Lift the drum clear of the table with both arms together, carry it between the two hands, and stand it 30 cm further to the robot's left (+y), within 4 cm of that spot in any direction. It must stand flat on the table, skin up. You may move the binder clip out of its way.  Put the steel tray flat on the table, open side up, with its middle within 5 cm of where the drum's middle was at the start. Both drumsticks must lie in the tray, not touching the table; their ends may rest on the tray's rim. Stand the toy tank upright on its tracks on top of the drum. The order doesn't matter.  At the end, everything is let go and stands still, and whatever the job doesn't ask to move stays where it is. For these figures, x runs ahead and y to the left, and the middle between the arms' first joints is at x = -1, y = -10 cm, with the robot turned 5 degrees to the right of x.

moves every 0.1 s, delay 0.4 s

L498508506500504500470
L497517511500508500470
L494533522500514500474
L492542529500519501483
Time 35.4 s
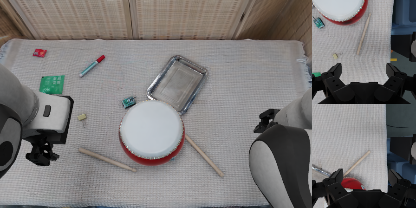C566 R567642283499600499491499400085e559555165 L442641290502600500495500400085e434555174

L490548534500522501493
L490549536500524500500
L490549536501524500500
L489549536501523500500
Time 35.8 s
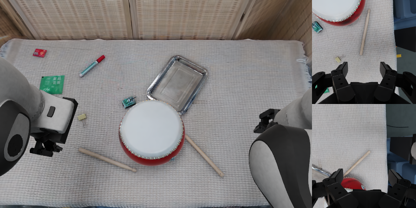C566 R567642283499600499491499400085e559555165 L439652298502600500475500403055e434551185

L490550536500523500500
L490549537500523500500
L491549537500524500500
L491549535501524500500
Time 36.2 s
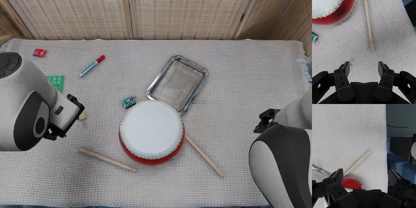C566 R567642283499600499491499400085e559555165 L435671310501600500446500416055e434548208

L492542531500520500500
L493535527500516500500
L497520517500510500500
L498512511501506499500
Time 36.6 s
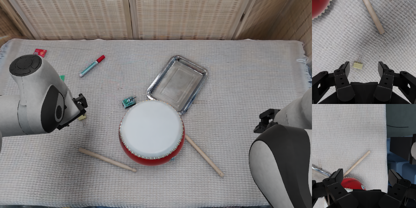C566 R567642283499600499491499400085e559555165 L431692324500600499419500441055e437553236

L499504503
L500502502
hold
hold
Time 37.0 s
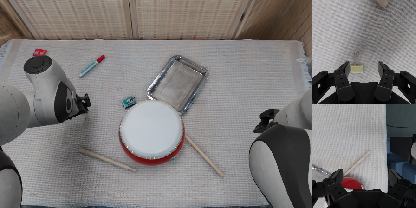C566 R567642283499600499491499400085e559555165 L428705333499600500408499460055e438561252

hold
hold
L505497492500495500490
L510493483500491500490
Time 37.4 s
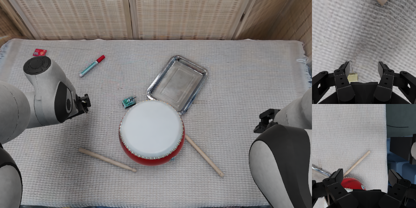C566 R567642283499600499491499400085e559555165 L428706334500600500408500460055e438561252

L519487467500485500493
L523483458500480501500
L526482451500479501500
L527482451500479501500
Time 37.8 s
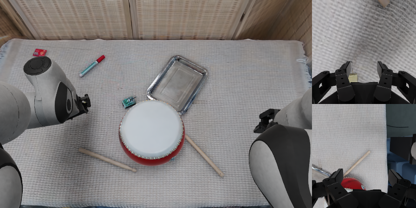C566 R567642283499600499491499400085e559555165 L430705331500600500411500454045e438559249

L526488450501478500500
L526494450501477501500
L523504457500479501500
L521508464500481501500
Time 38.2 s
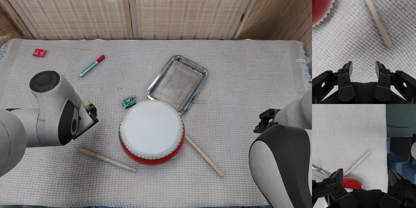C566 R567642283499600499491499400085e559555165 L441698313500600499430500428045e439553234

L513510478501486500500
L509509483501490500500
L504504492500495500500
L502501498
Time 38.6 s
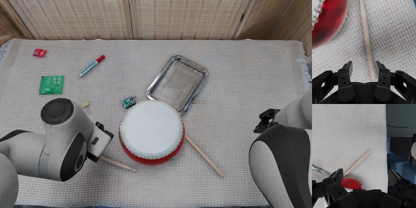C566 R567642283499600499491499400085e559555165 L451698297500600499454499411045e438549222

hold
hold
hold
hold
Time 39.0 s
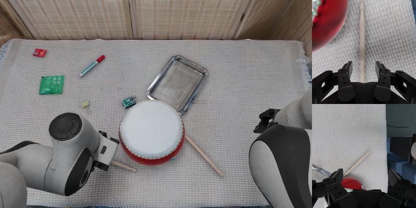C566 R567642283499600499491499400085e559555165 L454700291500600500464500407045e439549222

L500511500
L500523501
L501532502
L502531503
L503521503
L501514502
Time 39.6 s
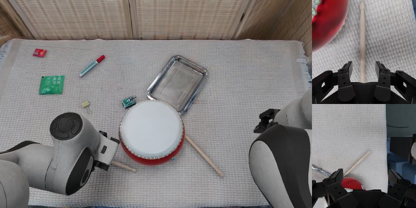C566 R567642283499600499491499400085e559555165 L454705291500600499465499406045e441550227

L501506501500500500460
L500502500500500500460
L501500500500500500460
L500501497500500500469
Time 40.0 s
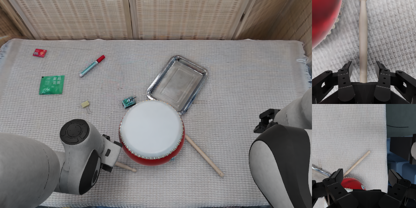C566 R567642283499600499491499400085e559555165 L454714291500600499465499406045e445554239

L499501496499500500478
L499498496499500500485
L499485497500500500485
L499471498500500500485
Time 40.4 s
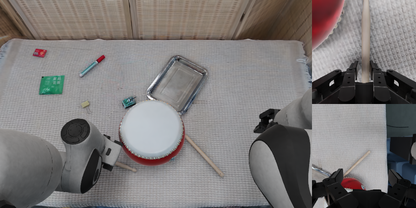C566 R567642283499600499491499400085e559555165 L454715293500600500465500406015e446555240

L500465499
L500471498
L500487498
L500497498
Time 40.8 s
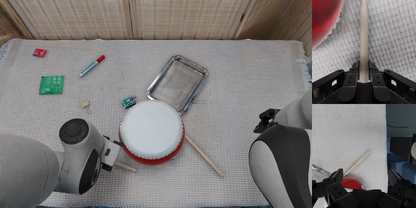C566 R567642283499600499491499400085e559555165 L454709292500600500465500406015e444553235

hold
hold
hold
hold
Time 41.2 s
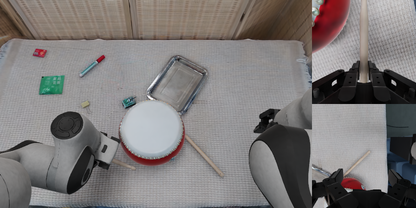C566 R567642283499600499491499400085e559555165 L454702292500600500465500406015e440549224

L506500492
L512501484
L523502471
L528502464
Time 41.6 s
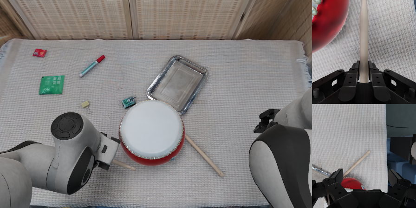C566 R567642283499600499491499400085e559555165 L454702291500600500465500406015e440549223

L532503458
L532504457500499500490
L524513469
L516520481
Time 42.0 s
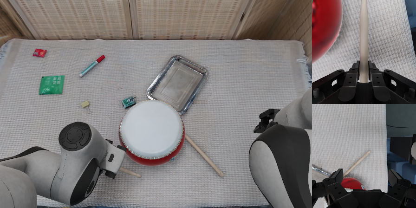C566 R567642283499600499491499400085e559555165 L461703283500600499465499406015e440549221

L505522495
L502517499
L501510502
L500509501
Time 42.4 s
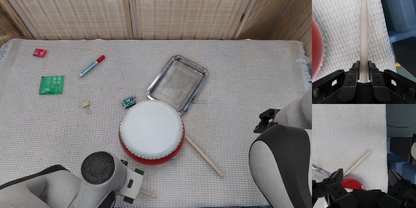C566 R567642283499600499491499400085e559555165 L473708268500600499465499406015e444549219

L500507501
L500503501
L501500500501499500521
L500500500500499500521
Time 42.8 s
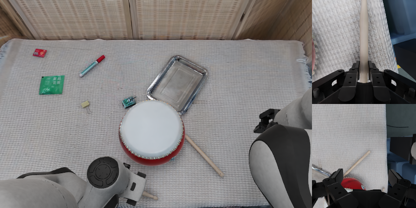C566 R567642283499600499491499400085e559555165 L473713268500600499465499406015e449551228

L500500499500500500521
L499500500500500500512
hold
hold
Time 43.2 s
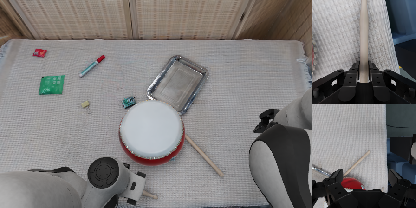C566 R567642283499600499491499400085e559555165 L473714268500600500466500406019e450552230

hold
hold
hold
hold
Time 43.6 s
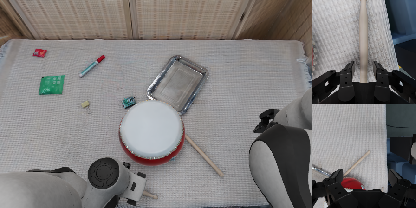C566 R567642283499600499491499400085e559555165 L473714268500600500466500406036e450552230

R495509505500500502500 L500488500
R491519511500499504500 L500476500500499499500
R482537521501498508500 L492471512498494492540
R478546528501498511500 L485476524497491486540
R474552531501497512500 L475491541496488482540
R474552532501497512500 L472496552496488480536
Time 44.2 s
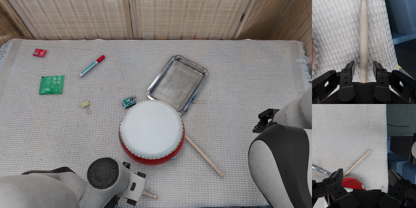C566 R565645284496600499492499400085e560554170 L473710269500600500467500406036e447551226

R473552532501497513500 L479501561496488479527
R474552532501497513500 L484504567497487479519
R474552533501498513500 L498503563498489482510
R473552534502498512500 L509503549497491486500
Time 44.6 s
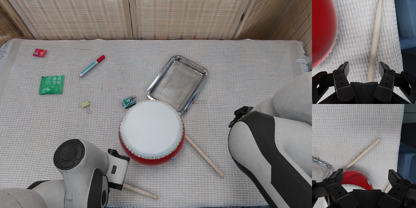C566 R555666295480598499496498400085e563549191 L465704280519598498481502402066e442550223

R472550529502497512500 L514502532498494490500
R473549524502497512500 L510501525499496492500e502509519
R479537514501498509500 L506501510500498496500e497504509
R485525507501499507500 L504500503
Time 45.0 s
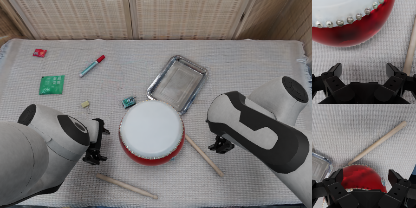C566 R545685306465594498500498400085e562550217 L460704303542591500498501400085e445553236

R492508502501500504500 L502501499
R497501501 L503500500
L502500501
L502500501
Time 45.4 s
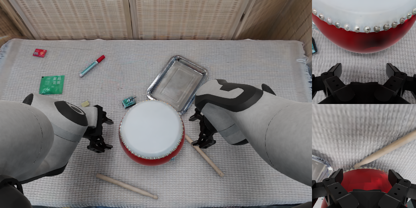C566 R534704313451587498504499400085e556558241 L462705311550587501503500400085e447557243

hold
hold
hold
hold
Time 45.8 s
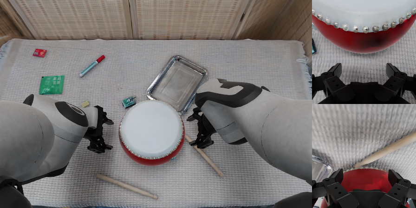C566 R534705313450586498503500400085e556559242 L463705311550587501503500400085e447557243

R495500500 L507501500
R490499500 L513500500
R488499500 L516500500
R489499500 L514500501
R491499499 L510500501
R491500500 L508501501
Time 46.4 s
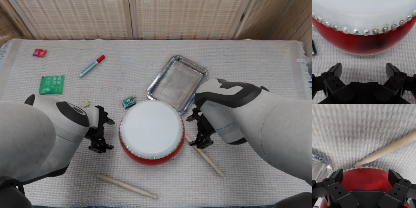C566 R532705313450586498504500400085e556559242 L466705311550586502503500400085e447557243

R491500500 L508501500
R489500500 L510500499
R486498499 L513499499
R483497499 L516497499
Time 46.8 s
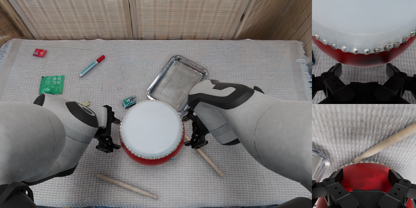C566 R529704313450587499503500400085e555559242 L470705311550587502503500400085e449557243

R483491499 L516491499
R483485499 L516485499
R483475498 L516474499
R484468497498499503500 L516466498498500497500
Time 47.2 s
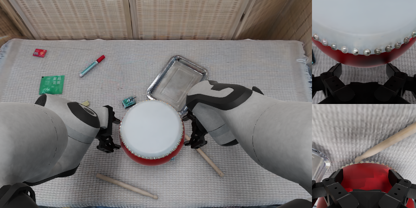C566 R529704314451587499503501400085e555559241 L470705311549587502504501400085e449556242

R484471497498499502500 L516469497498500497500
R484478497 L516476497498501497500
R483490496 L516487498499501497500
R484495497498499503500 L516492498499501497500
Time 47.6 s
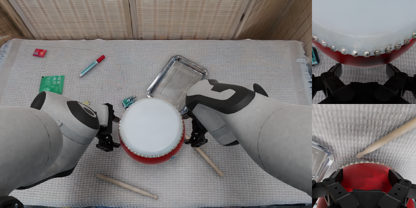C566 R528699314452588500503501400085e555557238 L470700312548588503504501400085e447555239

R484496497499499503500 L517494498
R484496498 L516494498
R483496498 L516494499
R483496498 L516494499
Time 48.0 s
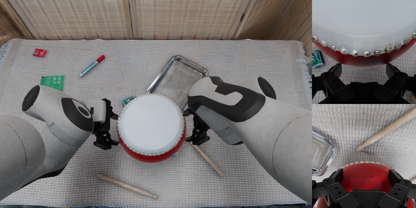C566 R528693314452588499502501400085e557554232 L470694312548588502504501400085e444552233

R483496498 L516493499
R483496498 L516493499
R474496498 L506493499
R465496498 L496494498
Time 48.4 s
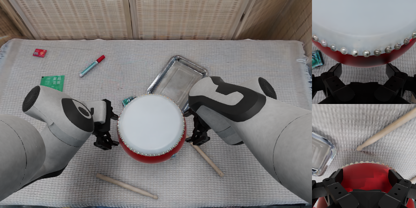C566 R529693314452588499503501400085e556554232 L470694312548588502504501400085e443552233

R449496498 L480493498
R442496497 L473492498499501497500
R436497498 L467492498499501497500
R434497497 L465493498499501497500
R433497498 L464494498499501497500
R433496498 L464494499498501497500
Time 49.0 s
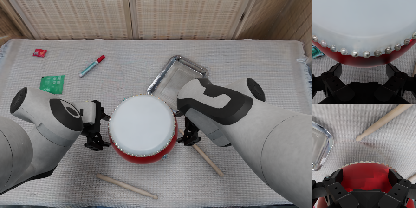C566 R516692313451587500503501400085e553555232 L457694311548588503504501400085e440552233

R434496498 L465495499498501497500
R434496498 L465495499498501497500
R433496498 L464495498499501497500
R433495498 L464496498499501497500
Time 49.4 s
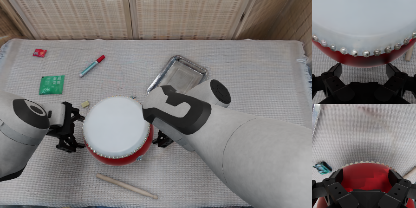C566 R494693312452587499503501400085e547556234 L436694309548588503505501400085e435552233

R434495498 L465496499499501496500
R435495498 L466497499498501496500
R441499499 L472501499498502496500
R448504499 L479505499499501497500
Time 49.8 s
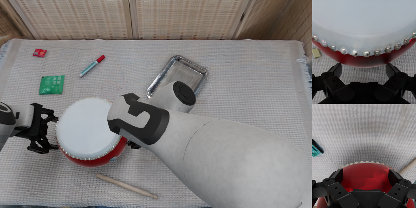C566 R473693311451587499503501400085e540560237 L414693308547588503505501400085e431554238

R466513500 L497514500499501496500
R478517500 L510520500499501496500
R486514500 L517518500499501496500e498508513
R485507500 L516512501500501497500e497504507
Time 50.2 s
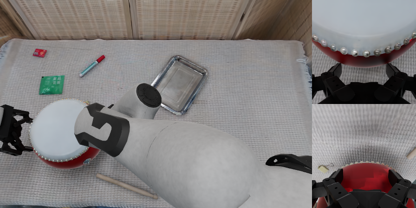C566 R454694309451587499503500400085e533564241 L395695307547588502505500400085e429558245

R483500500 L514504500500501496500
R483499499 L515503499499501496500
R487501500 L514504500499501496500
R489500500 L512504500500501496500
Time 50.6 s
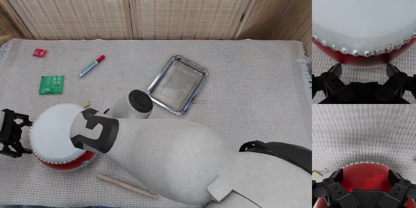C566 R452703310452588499503500400085e530569245 L394703307547588502504500400085e428562252

R488498500 L512501499500501496500
R488498499 L512500499499501497500
R488498499 L512500499
R488498499 L511500499
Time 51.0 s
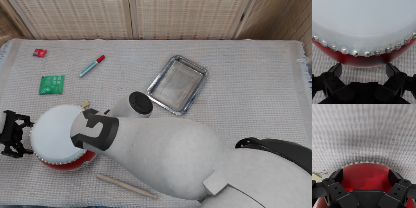C566 R452704310451587499503500400085e529570246 L394705307548588502504500400085e427563253

R488498499 L511500499
R488498499 L512500499
R488498499 L512500499
R488498499 L511500499
R497498499 L503499499
R506497499 L494499499
R517494499 L483496499
R527493499 L472493498
R539492505503496499460 L483473501499498502473
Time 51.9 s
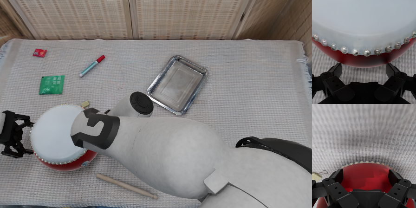C566 R452704310451587499503500400085e530569246 L394705308548587502504500400085e426563254

R547492511507493499460 L498456504498497504473
R555494517510490498460 L518442508498496506477
R557497519512488498460 L523443506498495507486
R555498521513488497464 L532453508498494508500
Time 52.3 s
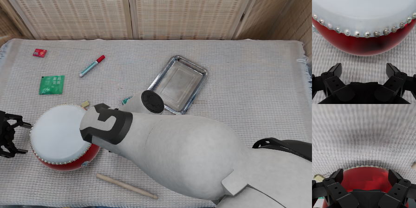C566 R462701311450587499506503400083e535566245 L385701307549587502505500400081e425562251

R555498521513488498472 L539460512497494508500
R555497521513488498481 L548476517497494508500
R555497521513488498490 L551487520497494508500
R555497521513488498500 L554498521498494508500
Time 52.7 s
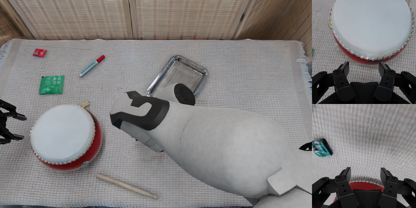C566 R486700320453588507522520405048e544563244 L395678313541591504512499401058e428553234

R554497521513488498500 L554500522498494508500
R555497521513488498500 L553505521498494508500
R554497522512488499500 L551509521498495508500
R552501524512489499500 L549518523498494508500
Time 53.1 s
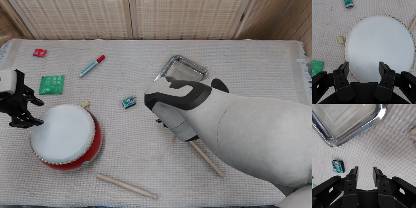C566 R507698329454587515538535414029e551561244 L413670321532595504520497402058e429550224

R552504527512489499500 L548523523498494507500
R546512528513488498500 L545531521498495507500
R539515529513488498500 L543535520499494507500
R525516524510491499500 L542537520499494507500
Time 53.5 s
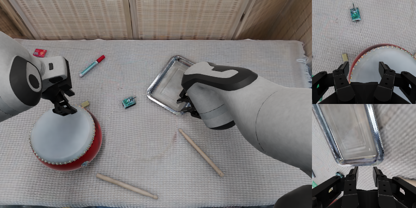C566 R533696341453584525555550433029e561562247 L440674333520598503529497404058e438551231

R513514517507494499500 L542537520499495507500
R503506509503497500500 L540533520499495506500e527525530
R499502503 L536530519499495506500e524526526
L523520514499496505500
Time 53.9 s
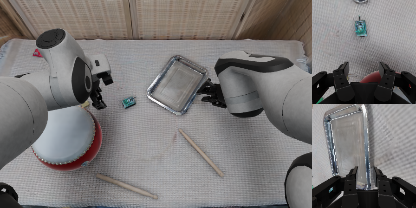C566 R550702352450581531566559453029e568567253 L459689341509600502537498407058e450558244

L516513510499497504500
L506504503
hold
L495498500
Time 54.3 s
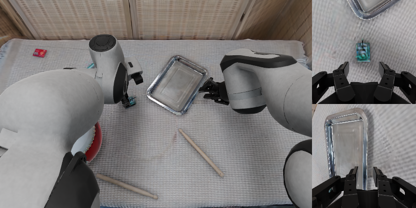C566 R551703354449580533567560456029e570570256 L474702349501600501543500410058e460567255

L497498500
L498498499
hold
hold
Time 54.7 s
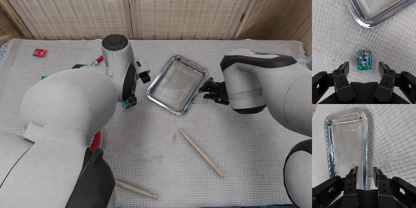C566 R551703354449580532567560456029e570570256 L476703350500600500544500410058e463570257

hold
hold
hold
R496505507500501499500 L500509500
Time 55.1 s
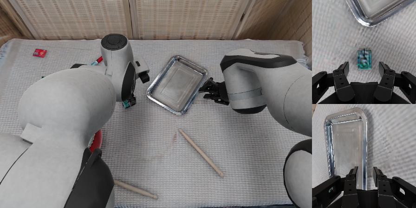C566 R551704354449580532567560456029e570571257 L476703350500600500544500410058e463570257

R491511514500502499500 L500519500500499500500
R489514513 L501525500500498500500
R491513508 L502523501
R496508504 L502514502
R497506505 L501510502
R496507504501500500491 L500506502500499499460
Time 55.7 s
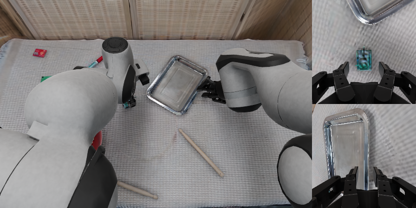C566 R548707358450580532567559455029e569573259 L475709349499600499545500411058e464572259

R496506503501500500491 L501504501500499499460
R497504502501501500488 L501501501500500499460
R497503503501501500495 L501501501500500499460
R497502502501500500481 L501500501500500499465
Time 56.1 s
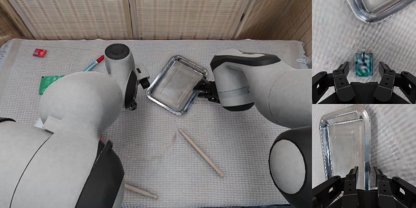C566 R546710359450580533567560455028e568576262 L475713349499600499546500411056e465575261

R498502502500500500485 L501500501500500499468
R499500501500500500487 L501489501500500500468
R500501500500500500488 L500478500500500500468
R500489499500500500488 L500463499
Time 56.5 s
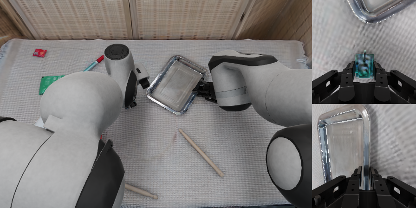C566 R545712360450580533566560455013e568578263 L475714349500600499546500411032e465575261

R500478499 L499458498
R500464499 L498467498
R500460498 L498478499
R500462498 L498492499
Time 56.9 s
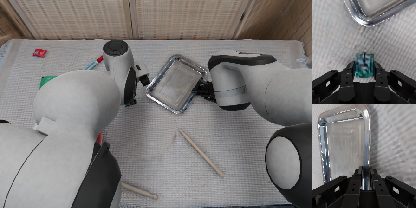C566 R545712360450580533566560455012e568577263 L476708350500600500546499411032e464573259

R500464497 L499498499
R500471498
R499476498
R500489498
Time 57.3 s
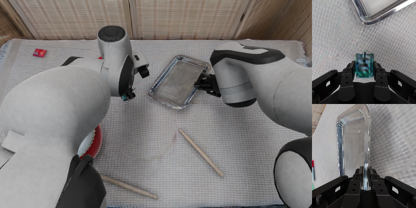C566 R545696361450580534566560455009e567570256 L476695350500600499546499411032e461567254

R500496499
hold
hold
hold
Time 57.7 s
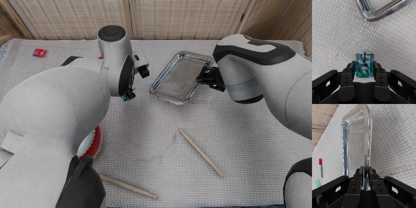C566 R545687360450580533566560455009e566565251 L476695350500600499546499411032e461566253

hold
R494499494500496500491 L492494494
R488500487500491500491 L483488488
R478500476500484500491 L469478477
R472500471500480500491 L461473470
R467500466500477500491 L456471466
R467500465500475500491 L455470466
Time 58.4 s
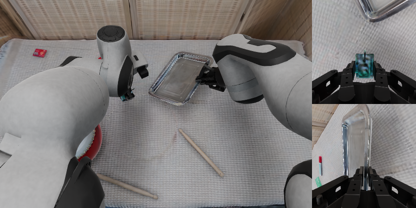C566 R542687358448580530569560460009e565564250 L472693347499600499547500412032e458563250

R466500464500475500491 L454473465
R467500466500475500491 L453475464
R466501465500476500491 L452480463
R466503464500476500491 L451483464
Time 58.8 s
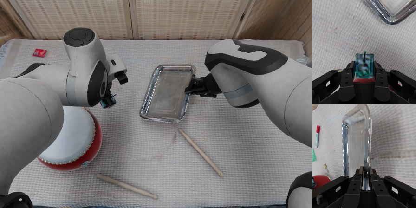C566 R531688346442580513578560482009e564563247 L457683336500600499547500412032e448555238

R475511473500476500491 L457494468
R483518481500476500491 L464503473
R494526494500481501491 L483515486
R499530500500486501491 L496519498
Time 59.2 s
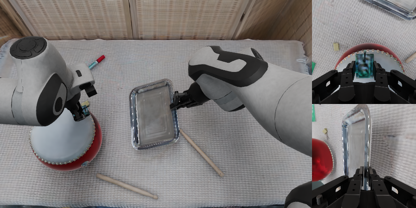C566 R517688330441580491579560512009e562562247 L438673320500600499547499412032e433549221

R500528502500493501491 L503517503
R500527501 L501513503
R500524500 L499505501
R500520500
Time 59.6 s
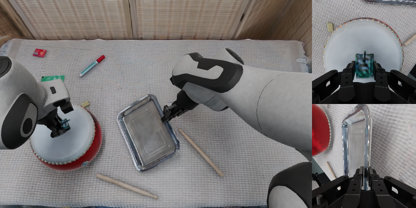C566 R511698323446580472571560537009e560567253 L426677311500600499546500411032e426548212

R499515501 L501501501500500500523
R498514501 L501501501500500500523
R498509501 L500501501500500500523
R498505501 L500500501500500499515
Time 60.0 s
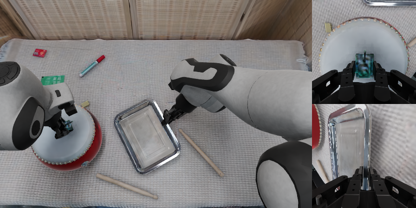C566 R512707323447579470570561538011e561572259 L426680311499600499546500411032e428548216

R498502500501500500517 L500500501501500499506
R499502500501500500517
R499502500501500500517
R499501500500500500510
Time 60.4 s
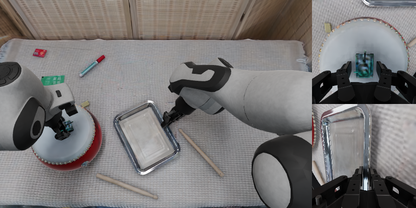C566 R512711323447579470570561538012e561575261 L427680311499600499546500411052e428548216

hold
hold
hold
R504490503 L500486500
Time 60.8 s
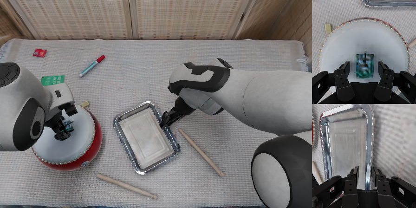C566 R512711323447580471570560538028e561575261 L427681311500600500546500411055e428548216

R509480506501499499500 L500473500
R521469497505497492516 L510465489499508501490
R529468485509495486516 L519468479499517501490
R533473466511495482514 L535488465500519500494
R535480458510495483506 L541504458500518500500
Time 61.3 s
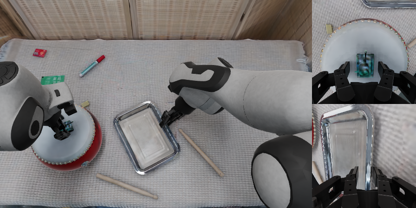C566 R512709324448580471570560539029e561573259 L427677312500600501546500411055e427548213

R540489455510495482500 L544521454500518500500
R541493457511495482500 L543524459500518500500
R536502460511495482500 L537530463500517500500
R532510463511495484500 L535535465501516500500
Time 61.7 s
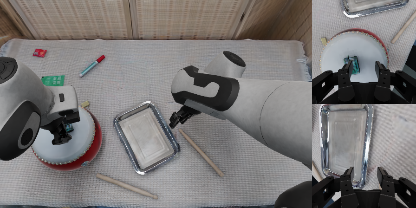C566 R526696315469593481577537552045e559559241 L439668299500600499521499402045e420550198

R523513476508496488500 L535540467501516500500
R516511484505498492500 L534543468500517500500
R507504495502500496500 L531538472500515500500
R503501499 L528534476500513500500
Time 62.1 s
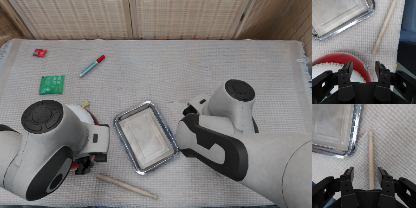C566 R540695301490599493578512561045e558551224 L455678285500600499497499400045e419550195

L519523483500509500500
L513515489500506500500
L505505497
Le494501505
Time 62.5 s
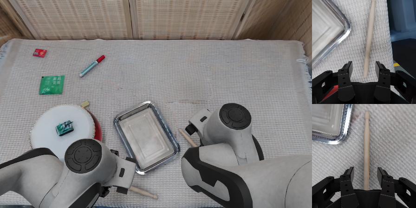C566 R546699295500600500577500564045e558550221 L470696271499600500471499404045e426548207

hold
hold
hold
hold
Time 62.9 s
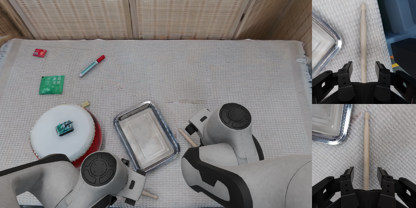C566 R546699296500600500577500564045e558550221 L473700268499600499466499406045e431548213

hold
R501511500 L501511499
R501522500 L500522499
R501532501 L500532500
R501533502 L501532502
R500522503 L501523503
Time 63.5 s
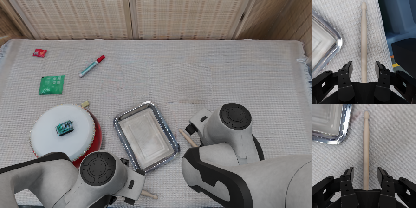C566 R546699295500600500577500564045e558551223 L473701268499600500466499406045e432548215

R499515503 L500518501e541511512
R499506502500500500460 L498514501501500500460e529509511
R500503501500500500460 L498510500501500500460e518507509
R500501501500500500460 L501503500500500500460
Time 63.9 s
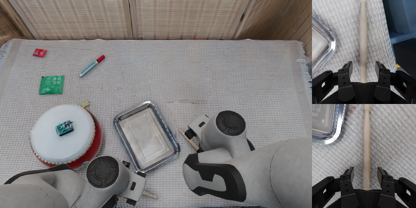C566 R546711295500600500577500564045e559554233 L473711268499600499466499406045e448550225

R500500500 L500500500
R500500500500500500509 L500500500500500500510
R500500500500500500517 L500500500500500500516
R500500500500500500519 L498500499500500500516
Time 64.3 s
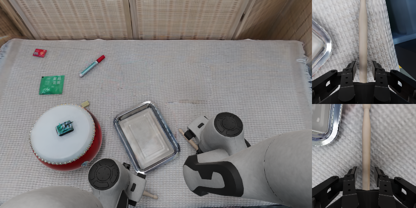C566 R546713295500600500577500563029e558556237 L473715268500600500466500406027e457553228

R500500500500500500515 L499500501501500500509
R500500500500500500473 L499500501501500500469
R500500500500500500466 L499500500501500500469
R500500500500500500468 L499500500500500500473
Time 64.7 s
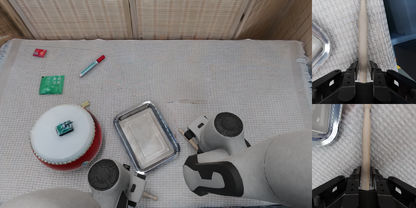C566 R546713295500600500577500563027e558556237 L473715267500600499466499406031e456553227

R500500500500500500476 L499499501500500500482
R500499500500500500485 L500499501500500500485
R500499500500500500485 L500499500500500500485
R500485500500500500485 L501492501500500499485
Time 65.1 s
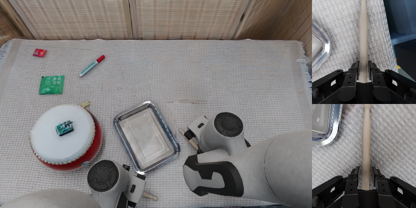C566 R546713295500600500577500563015e558556237 L473715267500600500466500406015e456553227

R500485500 L500486499
R500476499 L500474498
R499478498 L497472498
R500473499 L496468502e416496482
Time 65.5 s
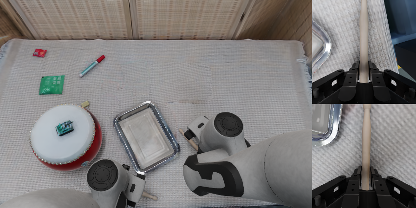C566 R546712295500600500577500563015e558555235 L473714268500600500466500406015e453552226

R500483499 L496476501e432499488
R500496499 L496488497e453502497
R500504499 L496496497e476502501
R500502501 L498499499
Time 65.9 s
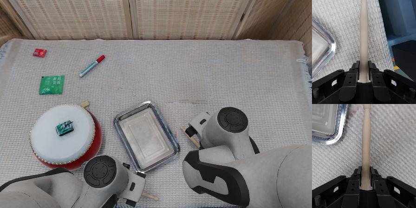C566 R546704296501600500577500563015e559552227 L474707267501600499466499406015e441549221

hold
Le506499500
Le506499499
Le506499499
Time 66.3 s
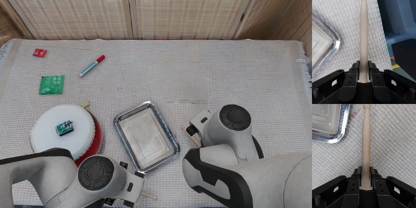C566 R547701295500600500577500563015e558551223 L473702267501600500466501406015e425549218

Le506499499
Le506499499
L508500508500503500490
L516500516500506500490
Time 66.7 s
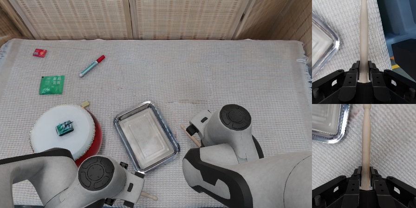C566 R547701295500600500577500563015e558551223 L473702267501600500466501406015e425549218

L528500531499510499490
L534500538498513499490
L531500548498515498490
L526500552498517498490
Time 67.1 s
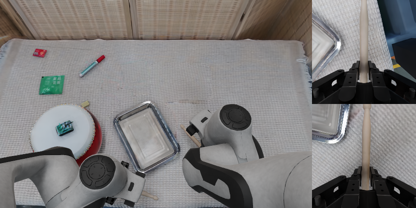C566 R546701295500600500577500563015e558551223 L475702269501600501463501407015e428549220

L515500561498520497490e576517500
L512498573497522495490e566523513
L510508561496521495490e555526524
L505518544496519496490e541526529
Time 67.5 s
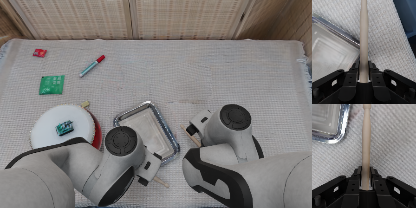C566 R546701295500600500577500563015e558551223 L485702284501600499448499415015e447551225

L502523518498510498490
L503519501
L503513497
L500513500
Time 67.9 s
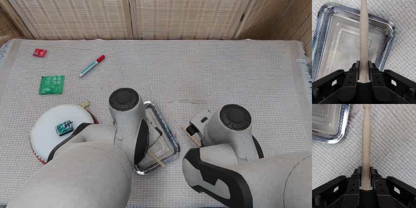C566 R546701295500600500577500563015e558551223 L487704308504600494425499434015e469558229

L500507502
L501502501
L501500500500500499516
L500501499500500499516
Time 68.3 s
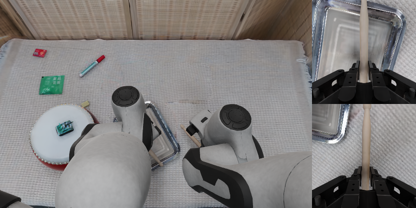C566 R546701295500600500577500563015e558551223 L487711309504600494424499435015e475563234

L500500499500500499516
L500500499500500499507
R489500505 L500486499
R479500511501500501490 L500473499
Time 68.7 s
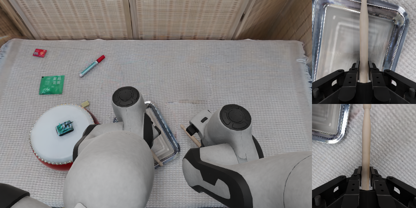C566 R546701295500600500577500563015e558551223 L488711309504600494424500436023e476563235

R461500520 L484457492501500501540
R453499524502500501490 L468453486501500502540
R446499528502500501490 L463458483500500502540
R470500516 L475472488500500501540
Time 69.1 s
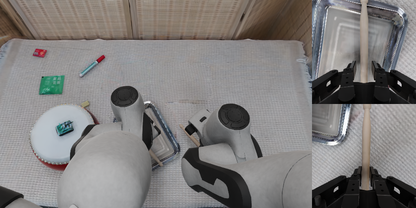C566 R544701297500600500577500564015e558551224 L488708309505600495423501436031e472561234

R471500517500500500490 L471469489501500502533
R461499523501500501490 L463461484502500503524
R440499531502500501490 L453448482503499502515e399511447
R449508525501500501490 L448445483503499501506e418518434
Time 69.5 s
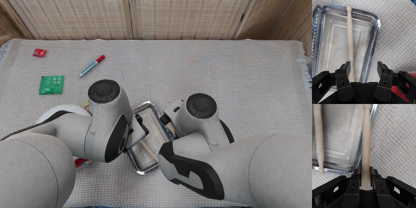C566 R524701306497600503577500564015e554554231 L478691304505600496423501436057e444551225

R466514521502500500490 L457456480502500503500
R486519512 L469464482501501503500
R496520504 L469465486501500502500
R504515500 L476477490
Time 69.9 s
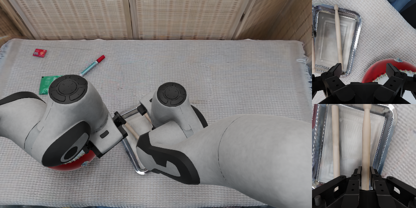C566 R505701314495600505577501564015e549559239 L462674298503600498424501435085e409553211

R503511501 L486486494
R500505501 L497496497
R500502500
R501500501501500500516
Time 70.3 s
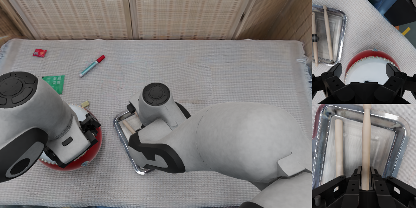C566 R499709318495600506577501564015e545564247 L447657291501600500424501435085e394562190

R501501500500500500516
R501501500500500500516
R501500500500500499510
hold
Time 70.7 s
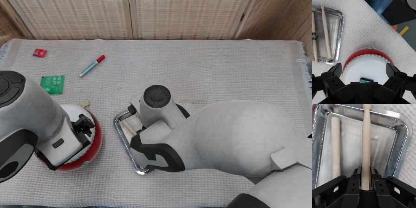C566 R498711318494600506577500564015e545566249 L446656290500600500423500436085e393563187

hold
hold
hold
hold
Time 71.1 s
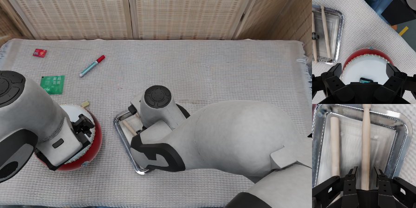C566 R498711318494600506576500564031e545566249 L446656290500600500423500436085e392563187

hold
hold
R501489500
R500478500
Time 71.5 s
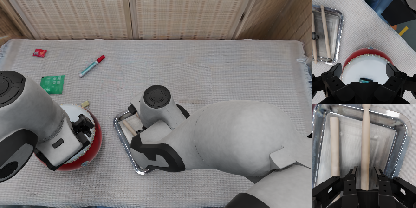C566 R499711318495600506577500564031e545566249 L446656290500600500424500436085e392563187

R507462495498500499540
R515456490497500499540
R523453487497500499540
R525454486497500499540
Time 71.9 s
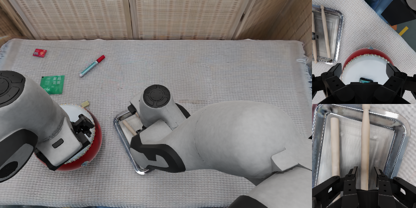C566 R499708319495600506577499564031e545564247 L446656290500600500424500436085e392563187

R522460486496499499535
R519465488497499499527
R513477491498500499519
R508485493499500500511
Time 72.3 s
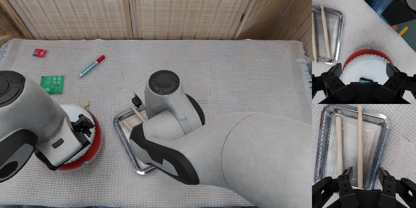C566 R507687315498600503577499564058e551555231 L446656290500600500424500436085e392563187

R502495497
hold
hold
hold
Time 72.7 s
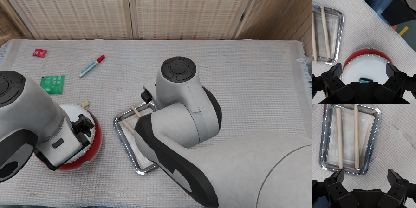C566 R514676312501600500577499564084e553550220 L446656290500600500424500436085e392563187

hold
hold
hold
hold
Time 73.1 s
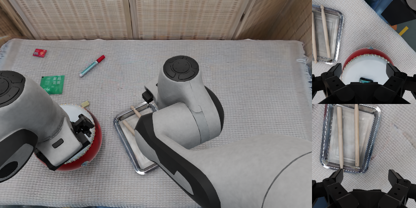C566 R514676311500600500577500564085e554550219 L446656290500600500423500436085e392563187

hold
hold
hold
hold
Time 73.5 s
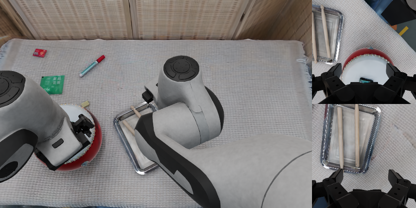C566 R514676311500600500577500564085e554550219 L446656290500600500423500436085e392563187

hold
hold
hold
hold
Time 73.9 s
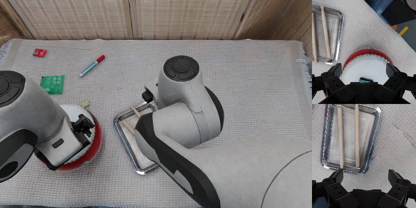C566 R514676311500600500577500564085e554550219 L446656290500600500423500436085e392563187

hold
hold
hold
hold
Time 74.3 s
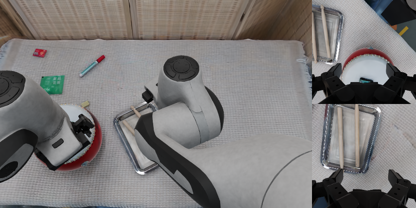C566 R514676311500600500577500564085e554550219 L446656290500600500423500436085e392563187

done
